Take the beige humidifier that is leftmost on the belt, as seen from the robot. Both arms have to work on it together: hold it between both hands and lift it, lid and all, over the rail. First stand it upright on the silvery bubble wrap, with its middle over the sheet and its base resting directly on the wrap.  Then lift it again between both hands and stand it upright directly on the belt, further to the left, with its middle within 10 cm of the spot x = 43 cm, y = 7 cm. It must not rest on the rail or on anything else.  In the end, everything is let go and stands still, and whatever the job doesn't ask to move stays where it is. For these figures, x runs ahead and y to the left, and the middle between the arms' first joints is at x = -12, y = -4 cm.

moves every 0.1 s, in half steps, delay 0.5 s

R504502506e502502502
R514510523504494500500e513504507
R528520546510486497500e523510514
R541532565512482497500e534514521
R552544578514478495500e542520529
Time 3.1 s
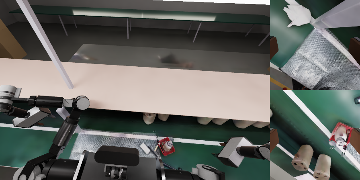C547 R621676298506595530426524437075e650619201 L352678342503595530579479557074e417642354

R561554587517472491500e549526532
R564566593519468486500e553532534
R564580593519466484500e555538540
R559594586519462482500e555544540
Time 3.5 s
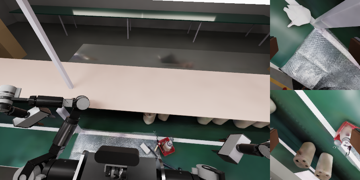C547 R627680308505593537433530433075e655621204 L352678342503595530579479557074e417642354

R550604576518458478500e553550538
R537608567518454474500e551554538
R522614554518454474500e549558534
R505616538518454474500e543560531
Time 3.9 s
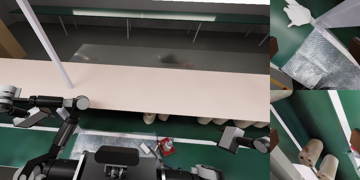C547 R641694330504585552455548425075e665628211 L352678342503595530579479557074e417642354

R488612523518454474500e538560525
R473604510516454479500e532558522
R462594499517456481500e526556518
R455584490517462483500e521552512
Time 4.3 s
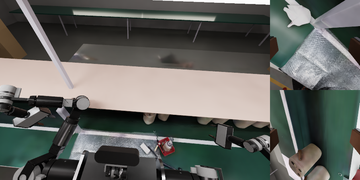C547 R650717346499575566494566425075e676639218 L352678342503595530579479557074e417642354

R453568484515468487500e517544511
R458552481511474489500e511536507
R467538483507480493500e508526503
R479520490506490498500e504514502
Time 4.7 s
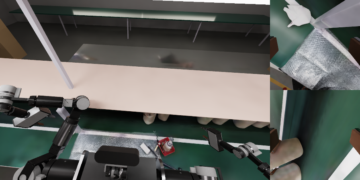C547 R644739350486566574533574441075e683652223 L352678342503595530579479557074e417642354

R494508496e502506500
hold
hold
hold
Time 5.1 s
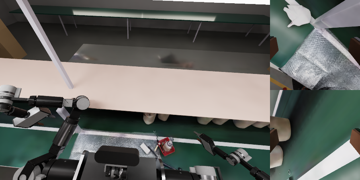C547 R635750346476560576551575457075e686659225 L352678342503595530579479557074e417642354

hold
L496500498500498498500e494494500
L483496489502492494500e478478500
L468494478505484488500e458456499
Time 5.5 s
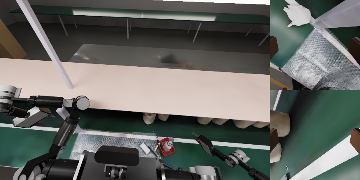C547 R634751346475559577551575458075e687661225 L352678342503595530579479557074e415641354

L457494469507476481500e437436495
L449496458506470475500e417420487
L446502448507468467500e396406474
L447510440509468461500e374396456
L453520436510468453500e358394435
L463532435512470447500e343400414
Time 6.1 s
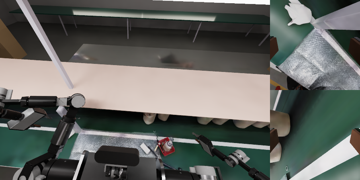C547 R634751346475559577551575458075e687661225 L346677337508594533570471566074e406632353

L477542438512476443500e333414393
L494552444513484437500e323434374
L511558457515492435500e318462360
L530560470517500432500e320492352
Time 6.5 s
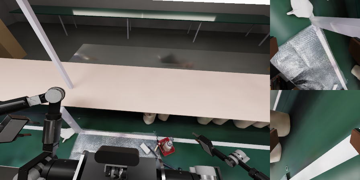C547 R634751346475559577551575458075e687661225 L334680324526587542539450578074e380612343

L547558482521510434500e324524350
L560552495523518438500e334558359
L571544506525524442500e348586374
L580532518530530447500e363610393
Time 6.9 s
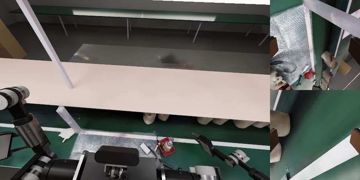C547 R634751346475559577551575458075e687661225 L332691312556563554501434576074e342599318

L584518525533534455500e381626415
L586506527535536463500e403632442
L584498527536536467500e419636468
L580488528536534473500e437632489
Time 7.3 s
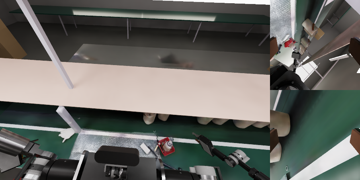C547 R634751346475559577551575458075e687661225 L345703310583521551477429566074e307609289

L574482526534530479500e454616506
L566478523533526483500e467602517
L556476518529522488500e480584522
L545478512523518492500e488564523
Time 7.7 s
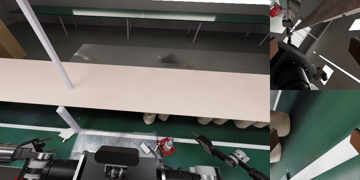C547 R634751346475559577551575458075e687661225 L364705315595483526471421555074e284636275

L533484509518512495500e494544521
L516490505510506497500e497524512
L506496502e498508504
hold
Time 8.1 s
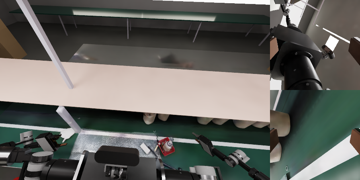C547 R634751346475559577551575458075e687661225 L380701320595467499471413539074e275659277

hold
hold
hold
L506504504498500498500e498510506
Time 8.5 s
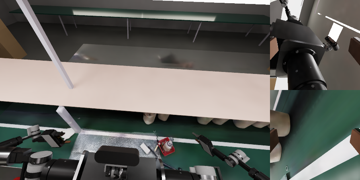C547 R634751346475559577551575458075e687661225 L383699321594466492471411534074e274666280

L523512514498498494500e498532522
L544524527495494490500e497560540
L567534533491492489500e502586556
L589540535489494489500e512606571
L611546529485496489500e524624580
L626546518483498489500e541634585
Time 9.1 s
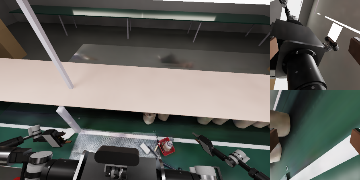C547 R634751346475559577551575458075e687661225 L385700323593464494469412535074e274671283

L639542503483502491500e557636586
L645536484483504493500e573632580
L644528468484508495500e582624574
L635520455486512499500e587608563
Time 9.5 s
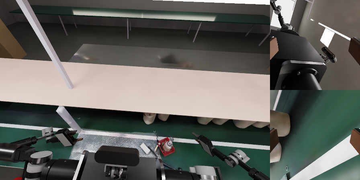C547 R634751346475559577551575458075e687661225 L405710331590457503460418541074e278692297

L620510444490512501500e586590551
L600502444492512501500e577572540
L573500454496510500500e562552527
L540498473498506500500e535528515
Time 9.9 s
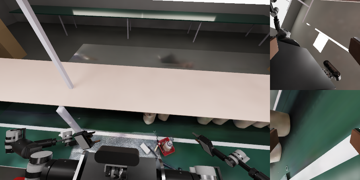C547 R634751346475559577551575458075e687661225 L437719328589454506458426553074e291719314

L513498491e512510505
hold
hold
hold
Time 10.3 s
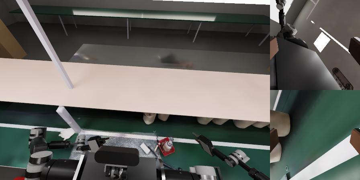C547 R634751346475559577551575458075e687661225 L459721317590456501464429560074e306735323

hold
L500496500502500498500e502502502
L500482502505502492500e508506503
L500462506511502485500e515510507
L500446506515504481500e521514508
L498434504518506474500e529518510
L492426501524508470500e537522513
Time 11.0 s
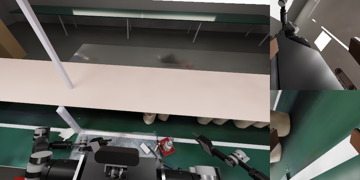C547 R634751346475559577551575458075e687661225 L460720316589455501464429561074e310739325

L488424495528512468500e541524515
L485426489533514465500e549528516
L482434481538516469500e556528518
L482448477542516473500e558526517
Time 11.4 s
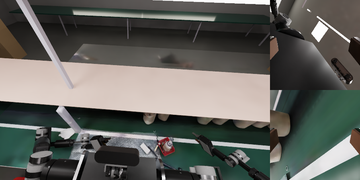C547 R634751346475559577551575458075e687661225 L460708317581442492455429554074e315742326

L482464479546516476500e564526519
L489480485549516482500e568524521
L498500494549514490500e572522520
L507516507552508500500e574520518
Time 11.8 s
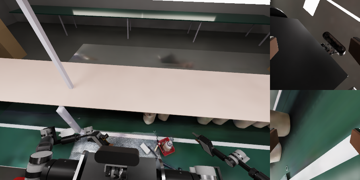C547 R634751346475559577551575458075e687661225 L456692314562429466442430542074e325747330

L514526525551502508500e576518516
L522534544545496514500e577514514
L529540566540488521500e575510514
L529542584534482527500e575506514
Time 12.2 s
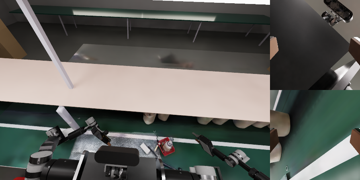C547 R634751346475559577551575458075e687661225 L453688310546441434437426522074e340752334

L526540598527476532500e575504512
L521536611517472533500e573502510
L509534616507468536500e569498509
L499532614499466536500e565496507
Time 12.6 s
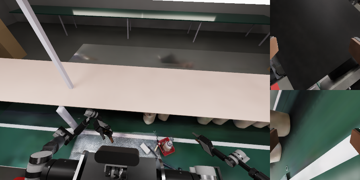C547 R634751346475559577551575458075e687661225 L458699321555479419450414488074e359756338

L491532609493466533500e561494505
L484532600486468531500e556494504
L479532586480470530500e550492504
L476530572478472526500e544492502
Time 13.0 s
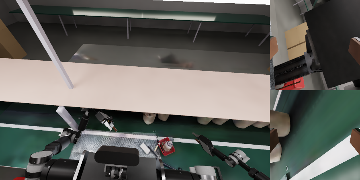C547 R634751346475559577551575458075e687661225 L461707343572504431477407471075e372756340

L475528558480476522500e538492501
L475524544481480518500e532494501
L478520532483484513500e524494500
L486514521487490509500e516496501
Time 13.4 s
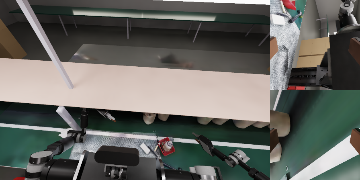C547 R634751346475559577551575458075e687661225 L458715365584519449509403479075e385755341

L493508511492494505500e510498501
L498502504e504500500
hold
hold
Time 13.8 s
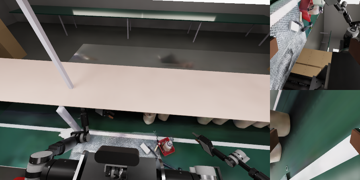C547 R634751346475559577551575458075e687661225 L452721376588525460525403496075e392753341

hold
hold
L507500507496498500500e502496502
L522498526484494501500e513490507
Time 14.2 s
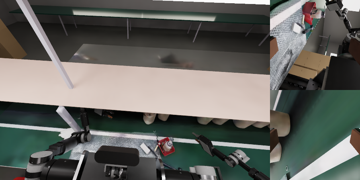C547 R634751346475559577551575458075e687661225 L452722377589525461527404500075e394752341

L544496549468488505500e525480512
L566500567455482510500e535472515
L584508578447478514500e546464518
L601522582441476519500e554456518
L614538577436476523500e558450517
L622554565436478529500e557446515
L620570547441480535500e557442515
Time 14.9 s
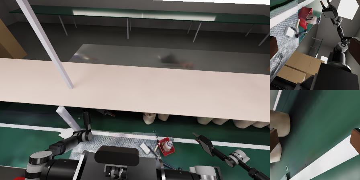C547 R634751346475559577551575458075e687661225 L464722391592520466531410531075e400747344

L615582527447480540500e557442510
L603586510455482542500e555444506
L588584495463486541500e548446504
L569578486471488538500e542450503
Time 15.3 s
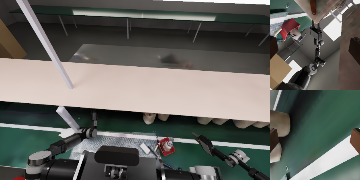C547 R634751346475559577551575458075e687661225 L486731406594523473535439571075e411738347

L549564484478490532500e534462497
L535546483488492523500e526474496
L519526488495496514500e516488495
L506510496e504492502
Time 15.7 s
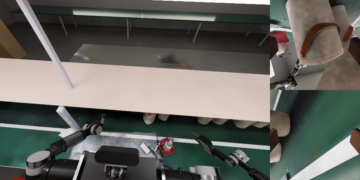C547 R634751346475559577551575458075e687661225 L509751410587543475535481592075e422727348

hold
hold
hold
hold
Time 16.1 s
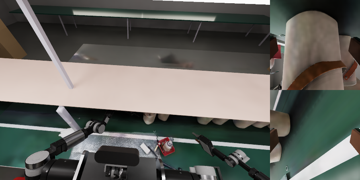C547 R634751346475559577551575458075e687661225 L517762407579556475531498595075e428720348

Re500490506
R500500500498498498500e499486510
R502502498496498496500e499486510
R502500500494500496500e499478516
R498498502494498494500e500472526
R498498502491498493500e499466532
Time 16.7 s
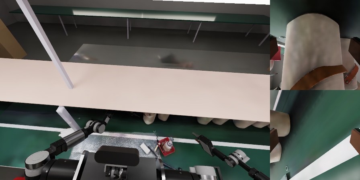C547 R634751346475559577551575459075e687660226 L517762407579556475531498595075e428720348

R496500504489496491500e499462540
R491500511489496491500e498462550
R487502513489496491500e499462558
R481502518489494491500e497464566
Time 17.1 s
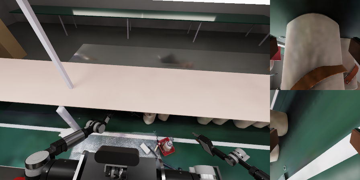C547 R634751346476562574553572456075e687656229 L517762407579556475531498595075e428720348

R476504522489494491500e496468575
R468504529491494493500e497474583
R459508533491494493500e495482593
R449512536492494495500e494492599
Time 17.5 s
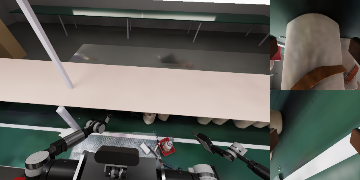C547 R633751348480569569559565452075e686649239 L517762407579556475531498595075e428720348

R437514541494494498500e492502603
R429516544494496500500e490514607
R419518545494496504500e488528607
R409520545497496508500e486540605
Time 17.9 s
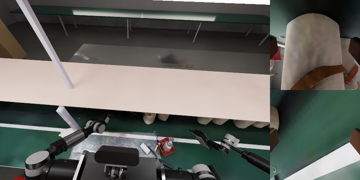C547 R626751355482575563565557450075e685645258 L517762407579556475531498595075e428720348

R405522544497498510500e484552604
R399524542497500512500e482564600
R397522542499504516500e481576594
R397522538500506520500e478584582
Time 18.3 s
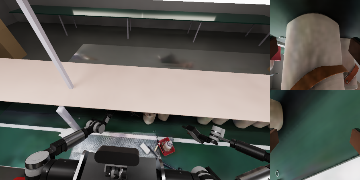C547 R614753364481577561566556450075e683647276 L517762407579556475531498595075e428720348

R400520534498506522500e478588572
R406518532498510522500e477594562
R414516529498512524500e476596552
R420514526498512526500e477594540
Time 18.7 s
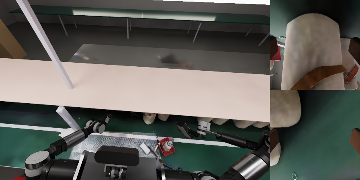C547 R592756376475574562558563448075e679661297 L517762407579556475531498595075e428720348

R434512525498516524500e476594532
R444512523496516522500e476588524
R451512520496514520500e477580516
R463510517496514520500e481574510
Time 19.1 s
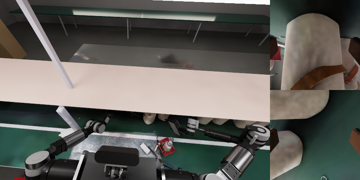C547 R576758382469570564544571445075e675676309 L517762407579556475531498595075e428720348

R471510512495514518500e484564503
R479510510497512512500e484554503
R482510505497508510500e488540501
R488510503497504508500e494526498
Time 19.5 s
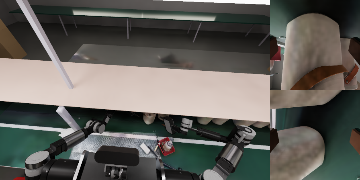C547 R565759389466565568526576440075e671693314 L517762407579556475531498595075e428720348

R492508501e496516498
R494506498
R494506498
R494506498
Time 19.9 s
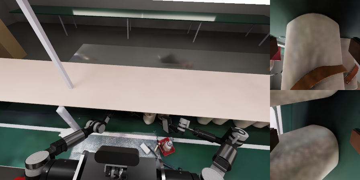C547 R562759391466563570514577438075e668702315 L517762407579556475531498595075e428720348

R494506498
R498504498
hold
hold
hold
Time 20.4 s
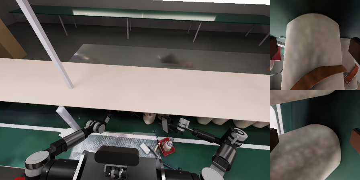C547 R561760391466563570512577437075e668704315 L517762407579556475531498595075e428720348

hold
R498504502500500500460 L510502495
R496510502500500500460 L519506492
R496512502500500500460 L521508490
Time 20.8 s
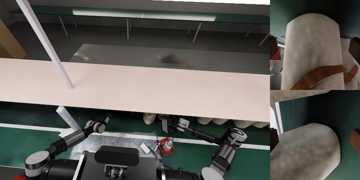C547 R561760391466563570512576437075e668705315 L517762407579556475531498595075e428720348

R496510502498502500461 L519506490e491498507
R496510502498502500479e494528496 L519508492e487496511
R496510502e495532492 L517510493498500502500
R498508500 L510504495
R498506502 L510502495
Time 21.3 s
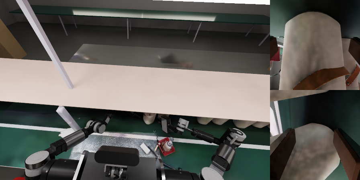C547 R560762392466563570512577437022e667707315 L520763406579556475531498595075e429719348

R498508502 L516504495e493492509
R498506500 L512504495e487492511
R494504502e492520499 L508504497
R490504503e490522501 L514502495
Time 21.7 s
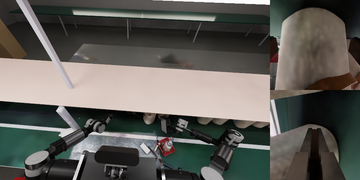C547 R560764392466563569511576436000e666710315 L524765404578557475531499595075e428718349

R490502503 L512500495
R492500503 L510500495e497486508
R494500502 L512500495e495486510
L506502500e497484508
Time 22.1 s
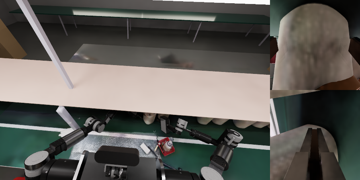C547 R559765393466563570512576436000e665712315 L526766403579557475531499595075e427717349

R498500500 L504500500e498486506
R496498500e496514498 L506498498
R496494502e494514498 L504494498
R496494500 L504492498e496492506
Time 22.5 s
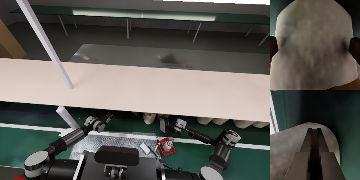C547 R557765393466563569511576436000e664714316 L529766402579556475531499595075e428716350

R496492500 L502492500e494492506
R494490502 L502492500e496490506
R494490502 L502490500
R494490500 L502490498
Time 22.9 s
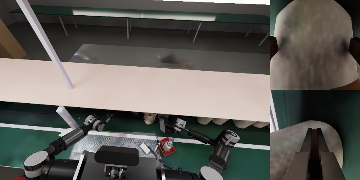C547 R557765394466563569511576436000e663715316 L530765402578557475531499595075e427715351

R496488500 L504488498
R496486500 L504488498e496492506
R496490500 L504492498
R496496500
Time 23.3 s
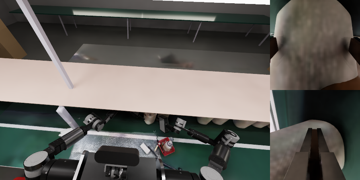C547 R556763394467564569511576436000e662715316 L530764402578557475531499595075e426715351

hold
hold
hold
hold
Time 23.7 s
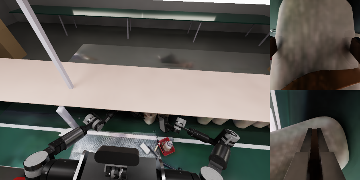C547 R556762394467564569511576436000e662714317 L530762402578557475531499595077e425715352

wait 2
R494472498498502504500 L498472498500504498500
R490446495494504506500 L494446498
R479450494489506513500 L488450499498506494500
R469462490483508519500 L480466498497510492500
R473478490485508517500 L482480497500510494500
R477490492487508513500 L486492495498508496500e487486513
R477496492487506513500e482526505 L486494495498506498500
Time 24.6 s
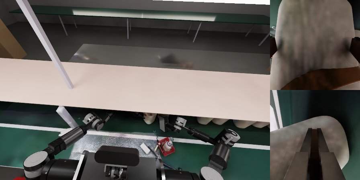C547 R555756393466565568509574434000e662713319 L529756402578556473533499594077e424714353

R477496492487506513500e482534501 L484494495500506498500
R477498486485506513500 L483496489500506498500
R477498484485504513500 L483498485
R479498484483502513500 L483500483500504500500
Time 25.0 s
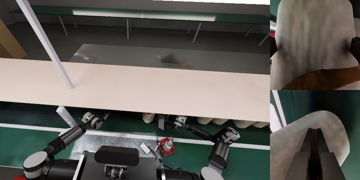C547 R550752391463569562495566425000e659712322 L525752401578553467539500592077e422712355

R485498489489502509500e486526499 L489502489
R489498491492500505500e488530497 L493500487502498504500
R487498483489498507500 L490500477502496506500e467552491
R486498481487496509500 L488502473502496506500e463546495
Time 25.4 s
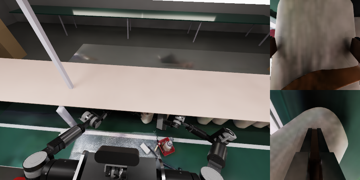C547 R545751388458572556486556418000e656716323 L521751399577552464542499591077e419714356

R489498485491496507500 L490502479502498506500
R493498487494496504500 L494500478502496506500
R493498485492494505500e498514496 L494498474502494506500
R493498483492494503500e496514496 L492500473502494506500
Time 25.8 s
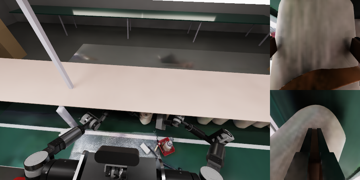C547 R542752384453575547484545412000e655719323 L518751395576556466541499591077e415723354

R492498481492494503500 L492500473505494508500e470522498
R495498486494496502500 L496500478502496506500e470510506
R495498488496496502500 L496500480500496506500
R493498485494494502500 L494498474502494506500
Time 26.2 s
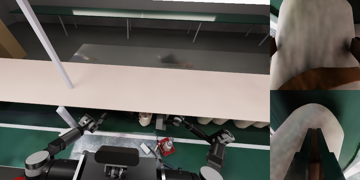C547 R540752380449576540486539409000e655720322 L516751391574560470538499593077e409730352

R493498483494494502500 L494500472502494506500
R495496482496494502500 L494500470502494506500
R495496482494494502500 L496500470502494506500e478512500
R493498483494494502500 L494500472500494504500e474508502
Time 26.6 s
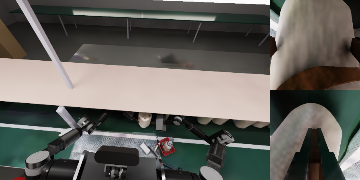C547 R540752377447577535489535407000e654721322 L514751387572564474534500594077e406734351

R491498483496496500500 L492498473500496504500
R490498481494496500500 L492500473502496504500
R488496481494496502500 L492500473502496502500
R490498481494496502500 L492500471500496502500
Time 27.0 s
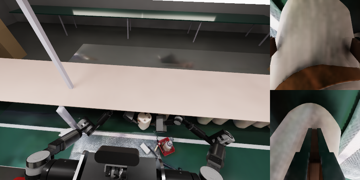C547 R538752372444578529493530405000e655721322 L513751381570569480529499596077e403738350

R493498487e502486506 L496500480
R491498487496498500500e501484508 L494500480500500502500
R488498481494498500500 L490498475
R486498481496498500500 L490500473
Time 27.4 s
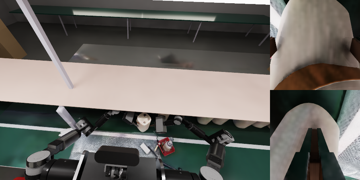C547 R537752368443579523496526403000e654720323 L510751376569571483525499597077e399740349

R486498479496498500500 L490500473500500500500
R484496479494498500500 L490500473
R489496487 L492500481e510520479
R489498487496498502500 L493500483e514520477
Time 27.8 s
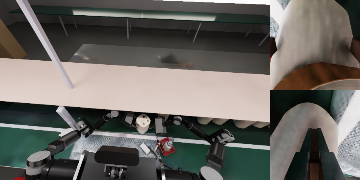C547 R534752363442580518498521402000e654719324 L508751371568572485523500597077e397743347

R486498481494498502500 L492498477
R484498479494500500500e495488510 L488498475500504500500
R482498477496500500500e493488513 L488500475
R484498479496498500500 L488500475500504498500e506520477
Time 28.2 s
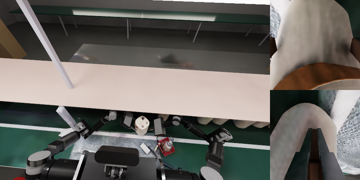C547 R532751359442580515500518402000e652719325 L506751367567573485522500598077e396746345

R487498483 L490500479e512520475
R487498483496498502500 L492500479502506500500
R484498479494498502500 L490498477502508500500
R482498479496498500500 L488498477500508500500
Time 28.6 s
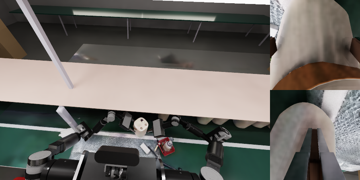C547 R529752354442581511500514401000e651718327 L503751362567573484523500597077e397749342

R482498479496496500500 L488500479500508500500
R484498479496496502500 L490500479500508498500e509512483
R484498479496498502500e494494506 L490498477500508500500e513514481
R489500487e498490506 L495498482
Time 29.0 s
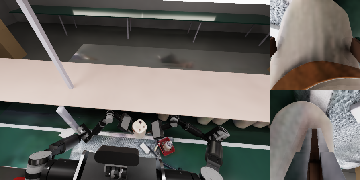C547 R526751350441580507502510401000e649719328 L500751358566573483526499597077e397752339

R489498487498498502500 L495498484502506500500
R484498481496496502500 L490498479502508502500
R484498479498494502500 L490498477502510502500
R484498479498494502500 L492498479502510502500
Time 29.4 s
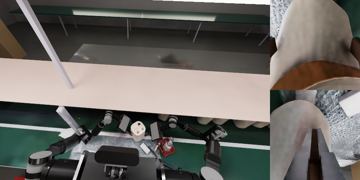C547 R523752344440580502505506400000e646719330 L497751354565573479531500595077e397753338

R484498479496494502500 L490500479502510502500e509502493
R484498479496496502500 L490498477502510502500e509504493
R487500483498496502500 L494498480502508502500
R487500483498494504500e498492504 L494498480502510502500
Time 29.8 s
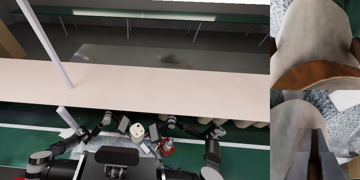C547 R520752340440580499508504400000e645719331 L495751351563575477535500594077e398753337

R486500479498492504500e498490506 L492498477502512504500
R488500481498492502500 L492498477502510504500
R486498481496494502500 L492498477502510504500
R484500479498494502500 L492500479504510506500
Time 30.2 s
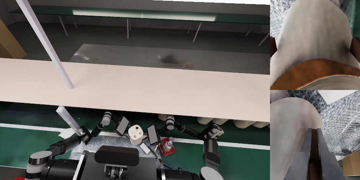C547 R518752335439579494513502401000e643720332 L493751347559577475540499592077e398753337

R484500479498492502500 L494500478504512506500
R491500491 L497498484502508502500
R491502491498496504500e502488504 L497500484502506502500
R489504483498492504500e500488506 L494504478502510504500
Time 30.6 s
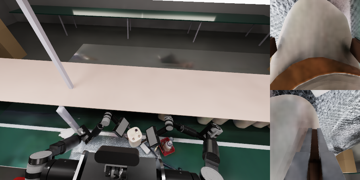C547 R515751329438577488519500402000e641720333 L490751343554579472546500589077e399752338

R489504483498492502500 L496502478504510506500
R487504483498492502500 L494502478504510506500
R489504485498494502500 L496502480502510504500
R491506489498496502500 L497506484502508502500
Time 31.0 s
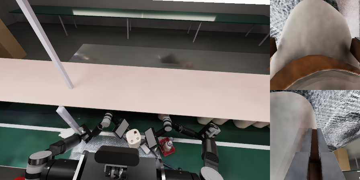C547 R512752324437576482526498403000e639721333 L488752339549582471551500586077e400751339

R491510491498494502500e500492504 L497508486504508502500
R491510493e500488506 L499508486504508502500
R494508494500498502500 L499506486502506502500
R494504496500498502500 L499504488
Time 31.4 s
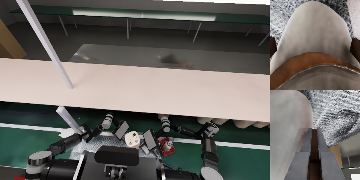C547 R510753320437575477531497405000e638721334 L487752336544585471555500583077e401750340

R496506500 L499506492500504500500
R498510502500498500500 L500510494
R498510502e504486504 L500510494502504500500
R496506502e506480506 L500506494
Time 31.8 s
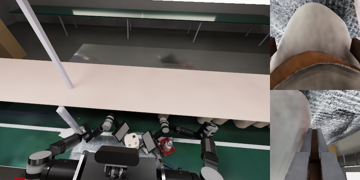C547 R509755317437573474535497406000e637721334 L486754334541586471558499581077e401750340

R500506502 L500504496
R500506502 L500506496
R500506504 L500506496
R502504502 L498504498
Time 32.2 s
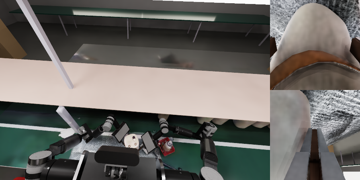C547 R508757316438573472537496407000e637721334 L486756333540587471559499581077e400750339

R504502502e512482501 L496504500
R504504502e512478503 L496504500
R506504500 L496504500
R504502498 L496502500
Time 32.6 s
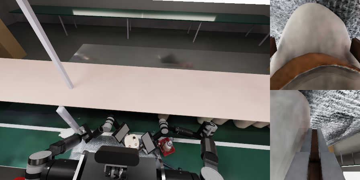C547 R508758316438573472537497407000e638719335 L486757333541587471559499580077e400751339

R504502498 L496502502
R504502498 L496502502
R504502498e508482503 L496502502
R504502498e510478503 L496502502
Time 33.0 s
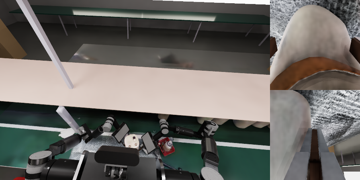C547 R509758317437573473536497407000e639717335 L485758333540587471560499580076e399751339

R506504498 L496502502
R504502498 L496502502
R504502498 L496502502
R504502498 L496502502
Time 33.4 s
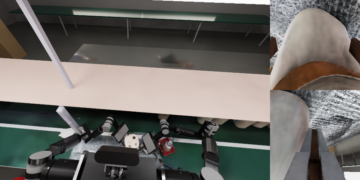C547 R510759316437573473536497407000e640716335 L484758334540587471561499580076e398751339

Re506480504
Re506480506
hold
hold
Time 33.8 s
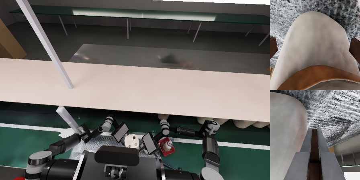C547 R510759316437573473536497407000e641714335 L484758334540587471561499580076e397751339

hold
hold
hold
Re499530488
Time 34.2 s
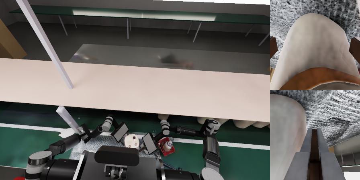C547 R511759315437573473536497407000e642714335 L483758334540587471560499580076e397752339

Re494558478
Re492564475
Re488568471
Re483574467
Re479582462
Re475584458
R502502502e481564467
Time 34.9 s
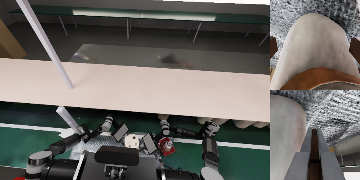C547 R511759315437573473537497407000e640720333 L483758334540587471561499580076e397752339

R504502502
R506504504
R504502504
R502500500
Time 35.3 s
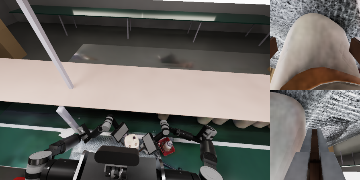C547 R510759315437573473537497407000e637730329 L483758334540587471561499580076e397752339

R500502500
hold
hold
hold
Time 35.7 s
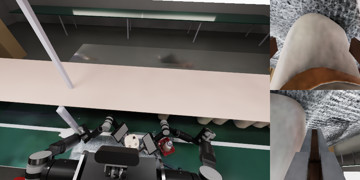C547 R511759315437573473536497407000e636734327 L483758334540587471561499580076e397752339

hold
hold
hold
R500502500 L504506498
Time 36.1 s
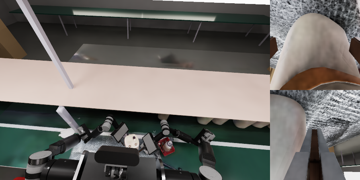C547 R511759315437573473536497407000e635736326 L483758334540587471561499580076e397752339

R502506500 L508510497
R502508500 L508510497
R500508500 L508510497
R500506500e510486505 L506506498
R498502502e511480509 L506502496
R498500506 L508500495
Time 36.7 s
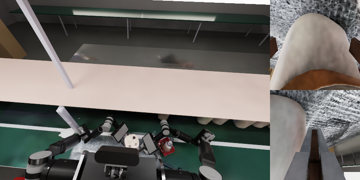C547 R511760315437573473536497407000e635736326 L484759334540587471560499580076e397752339

R496500504 L508498495
L504498496
R498496502 L502496498
R496492502e505478512 L502494498e499490510
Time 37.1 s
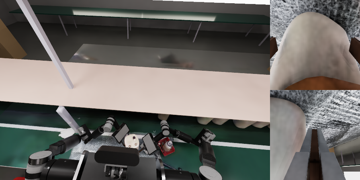C547 R511761315437573473536497407000e636735326 L486761333540587471561499580076e397752338

R496492502e505474514 L502492500e499490512
R498492504 L500490500
R498492504 L502490500
R498492504 L502492500
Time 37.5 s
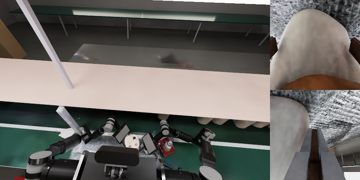C547 R510761316437573473536497407000e636734327 L487760333540587471561499579076e398752338

R496490504 L502490498
R496488504e507476511 L504488496
R498494504e509478509 L504492498
R500500504 L502496498
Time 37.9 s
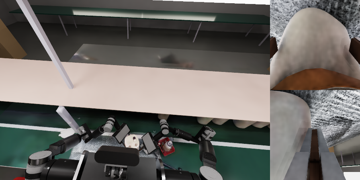C547 R509759316438573473537497407000e636730330 L487759333540587471561499580076e399751339

hold
hold
R498500504
R498500504
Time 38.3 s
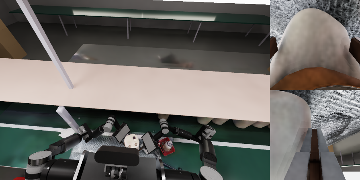C547 R509757316438573473537497407000e636728331 L487757333540587471561499579076e399750340

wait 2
R503494510 L504492504498498498500
R505488516500498500500 L507488509496496496500
R510488521500496498500 L509488511496496494500
R510488525 L511490513496494494500
R510488525500498498500e507470513 L511490515496492494500
R510490525500496496500e505466516 L509490515496494494500
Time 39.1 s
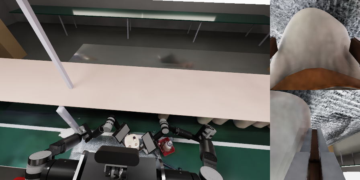C547 R510756317438573472537496407000e636726332 L487756333541586471560499580076e400750340

R510494527 L509494515496494494500
R510498527500498498500 L511498515498492494500
R512498527500496498500 L511498515498492494500
R510496527 L509498515496492494500
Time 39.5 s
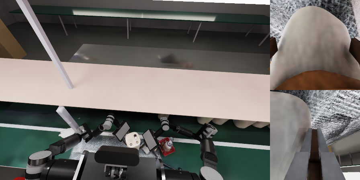C547 R512754321440574470540495408000e637724333 L489754336545584470556499583076e399750340

R510498527500498498500 L509498515496492494500
R510498523e501480508 L509500513498494494500
R508498523500498498500e502482506 L509500513498496496500
R510500525 L509500515498494496500
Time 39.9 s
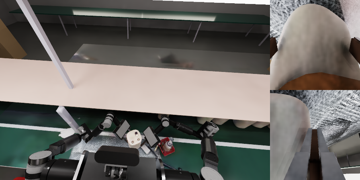C547 R515753326443575468543494410000e638719335 L491753340550581471551499586076e399751339

R510498527 L509498517498494494500
R510498527502500500500 L509500517498494496500
R510500527502498498500 L509500515498494496500
R510500527 L509500515498494494500
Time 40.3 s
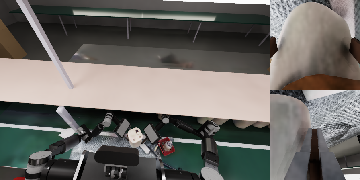C547 R517753331445576466545493411000e638717336 L493753344555579472547499588076e398752339

R505498518 L507500509
R505498518 L507500509500496498500
R508500525 L509498517500494498500
R508500527500500502500 L509498517498494498500
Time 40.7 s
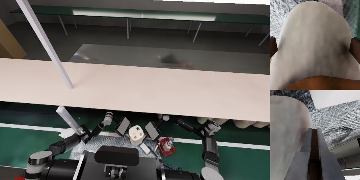C547 R520753337446577466546494412000e638715336 L495753348559576474542499591076e398752338

R508500527 L507498517498494498500
R508500527 L508500519500494496500
R506500526 L509500517500494496500
R506500526500502502500 L507500515498494500500
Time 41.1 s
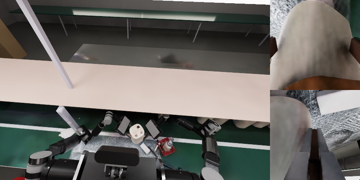C547 R522753341446577466546494412000e638715337 L496753351561575476538499592076e397753338

R506498528500502504500 L507498517498494500500
R506498528 L508498519500494498500
R506500528500502504500 L506498520
R504500528 L506498520500496498500
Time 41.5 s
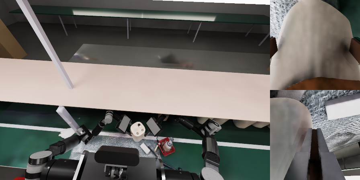C547 R524753347446577466547494412000e639714337 L497753356564574478533499594076e398753338

R504500520500502502500 L505498514500496498500
R502500520500504504500 L505500514500496500500
R502500528500504506500 L504500520500494500500
R502500528502504504500 L504498520500494500500
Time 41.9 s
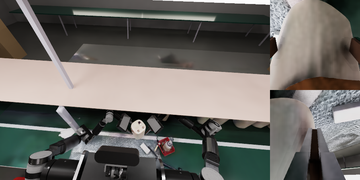C547 R525753352443575467546496411000e639714337 L499753360565574481529500596076e398752338

R502500528502504504500 L504498520500494500500
R502500528500504506500 L504498520500494500500e510500497
R500500528500506506500 L502498520500494500500e510500495
R498500528502504506500 L502498520500494498500
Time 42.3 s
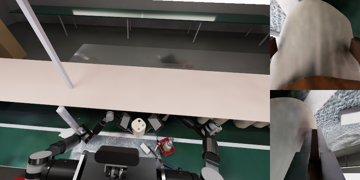C547 R526753358440574468544497410000e639715336 L499753365566573484524499597076e399751339

R498500528502504506500 L502498520500494498500
R498500528502504504500 L500500520500494498500
R498500524502504504500 L499498518500494500500
R494500525502504506500 L497498518500494500500
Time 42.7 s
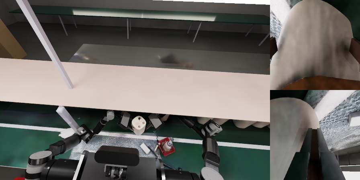C547 R526753363437572471542500409000e639716336 L499753369566574487520499598076e399751339

R494500527504504506500 L495498518500494498500
R492500527504504504500 L493500519500494498500
R492500527504502504500 L495500518500494498500
R494500525502502504500 L495500516
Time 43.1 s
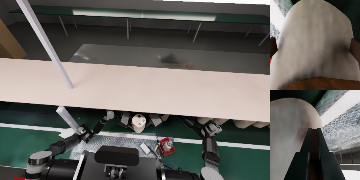C547 R526753370433570474539504408000e639717336 L499753374568573491515499599076e399751339

R492500523502504504500 L493500517500494498500e507504493
R488498525504502504500 L491498517500494498500e509506491
R488500525506502502500 L491498515498494500500
R486500525506502502500 L489498519500494500500
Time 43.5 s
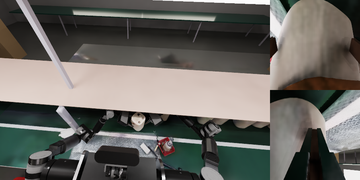C547 R525753375431569478537508408000e637718336 L498753378569572494510499599076e399751339

R488498521504502504500 L491498517500494498500
R486498521 L489500515500494500500
R484500521504500502500 L487500515500494500500
R484498523506500502500 L487498515500494500500e507504493
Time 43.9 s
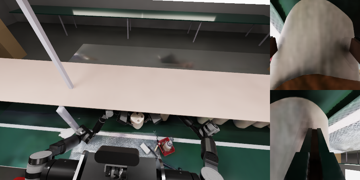C547 R523754380429568481535511407000e635719337 L496753382569572496506500600076e399752339

R484498523506500500500 L487498515500494500500e511504493
R482500522506500500500 L487498515500496500500
R489500513 L493500509
R489500513502500502500 L491500509500496502500
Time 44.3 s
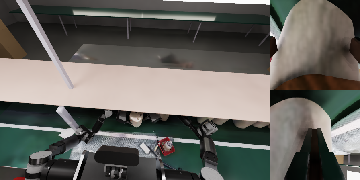C547 R520754385428568484534515407000e632719339 L493753386569572500501499600076e398752339

R481502518504500500500 L485502513500494504500
R479502520506500500500 L483502513e510500495
R479502520506500500500 L485502513500496502500e511502493
R481502520506500500500 L487502513500494504500
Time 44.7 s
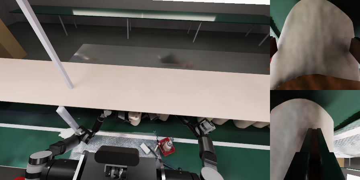C547 R517754390428568487534518408000e628718341 L490753389569572502497500600076e398752338

R485500515 L489502511
R483504513504500500500 L487504511500496502500
R479506516506500498500 L483506511500496504500
R479506518 L483506511498496506500e512498499
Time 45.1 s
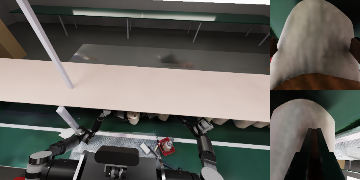C547 R513754394428569489534522409000e625718342 L486754392567574505493499600076e398752338

R479506518504498500500 L483506513498496506500e516498497
R479506518506498498500 L485506511500496504500
R485504511 L491504507
R485506509504500500500 L491506507498498504500
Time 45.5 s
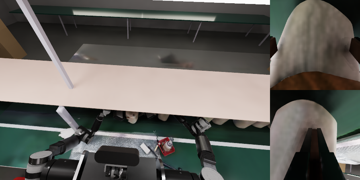C547 R510755397429570492535525410000e621717344 L482755395564576507490499599076e398752339

R481510514 L485508511498496506500
R481510514504498498500 L485508511500496506500
R481508514 L487508509e510500497
R485504509502500500500 L491506507498498502500e512500495
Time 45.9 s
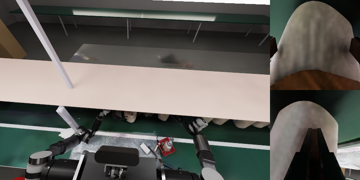C547 R506757401430571494536527411000e615716346 L478757398560579509487499599076e399752339

R489506507504500500500 L494508504498498504500
R489510507 L493508507
R489510507 L492508505500498502500
R491508507502498498500 L494508504
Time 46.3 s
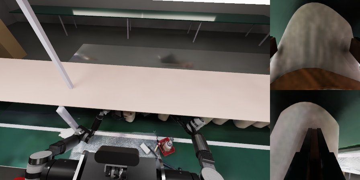C547 R502759404431572495537529412000e612716347 L475759400557581510484499599076e398751340

R492504505 L498504502500500502500
R494506502 L498506500
R496508500 L498508500
R498508500 L500508500
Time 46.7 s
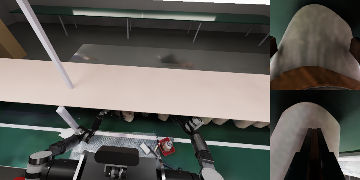C547 R500761406431573496537531412000e609716347 L473761401555583510483499598076e399752339

R498506502 L500506500
R500506500 L500506500
R500506500 L500506498
R500506500 L500504498
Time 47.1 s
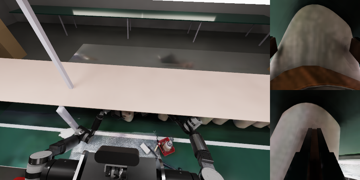C547 R499763407432573497538531413000e607716348 L472762402554583511482499598076e398752339

R504504500 L498504498
R506504502 L496502498
R506504502 L494502498
R504502502 L496502500
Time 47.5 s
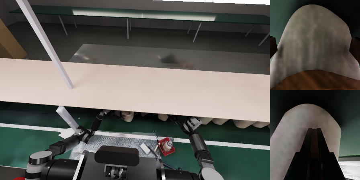C547 R499764407432573497538531413000e607717347 L472764402554583511482499598076e397753339

R504502502 L496502500
R504502500 L496502498
R506504500 L496502498
R506504502 L496502500
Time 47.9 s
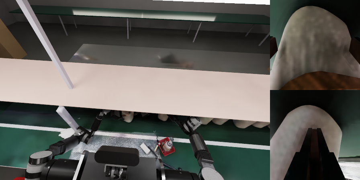C547 R500765407432573497538531413000e607717347 L471764402554583511483499598076e397753338

R504502502 L496502500
R504502502 L496502498
R504502502 L496502498
R504504500 L496502500
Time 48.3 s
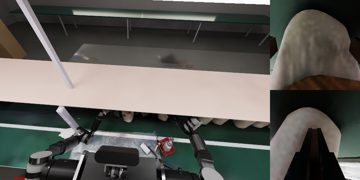C547 R501765407432573496538531413000e608717347 L470765401554583511483499598076e396754338

R506504500 L496502500
R504502502 L496502498
hold
hold
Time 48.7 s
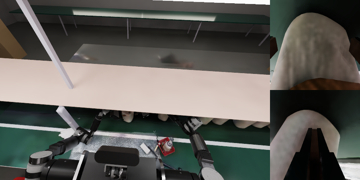C547 R502765407432573496538531413000e608717347 L469765401554583511483499598076e395754338

hold
hold
R510486503502500502540 L494486498500498498500
R521472506502498504540 L488472497500498494500
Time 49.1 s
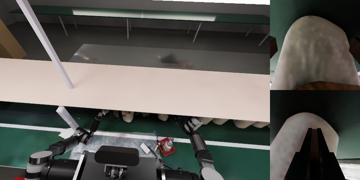C547 R502766408432573496538531413000e609717347 L469765401554583511483499598076e395754338

R525468508500496504540 L486468497501498492500
R525468508502498504534 L484468497502496494500
R525468510502498504519 L484468497502496494500e517502493
R525468508 L486468497501498492500e521502490
R512482505 L494482498
R502496502
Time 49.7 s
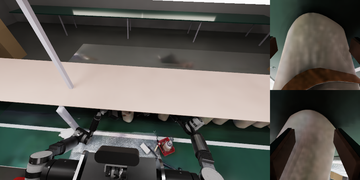C547 R506761408430572496539533414055e612716347 L466760401557581511482499598076e395755337

hold
hold
hold
hold
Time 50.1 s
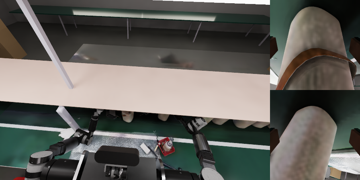C547 R510755410429570496539534415073e614714347 L464755400561578513480499598076e396755337

hold
hold
hold
hold
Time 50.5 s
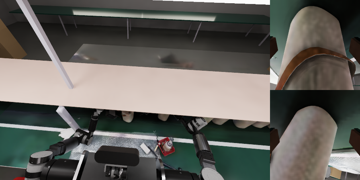C547 R510755410429571496539534414074e614714347 L464755400561578513480499598076e397755337

hold
hold
hold
hold
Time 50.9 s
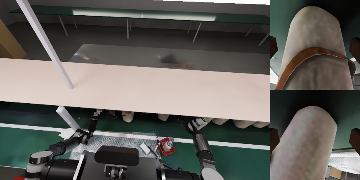C547 R510755410429571496539534414074e614714347 L464754400561578513480499598076e397755337

done
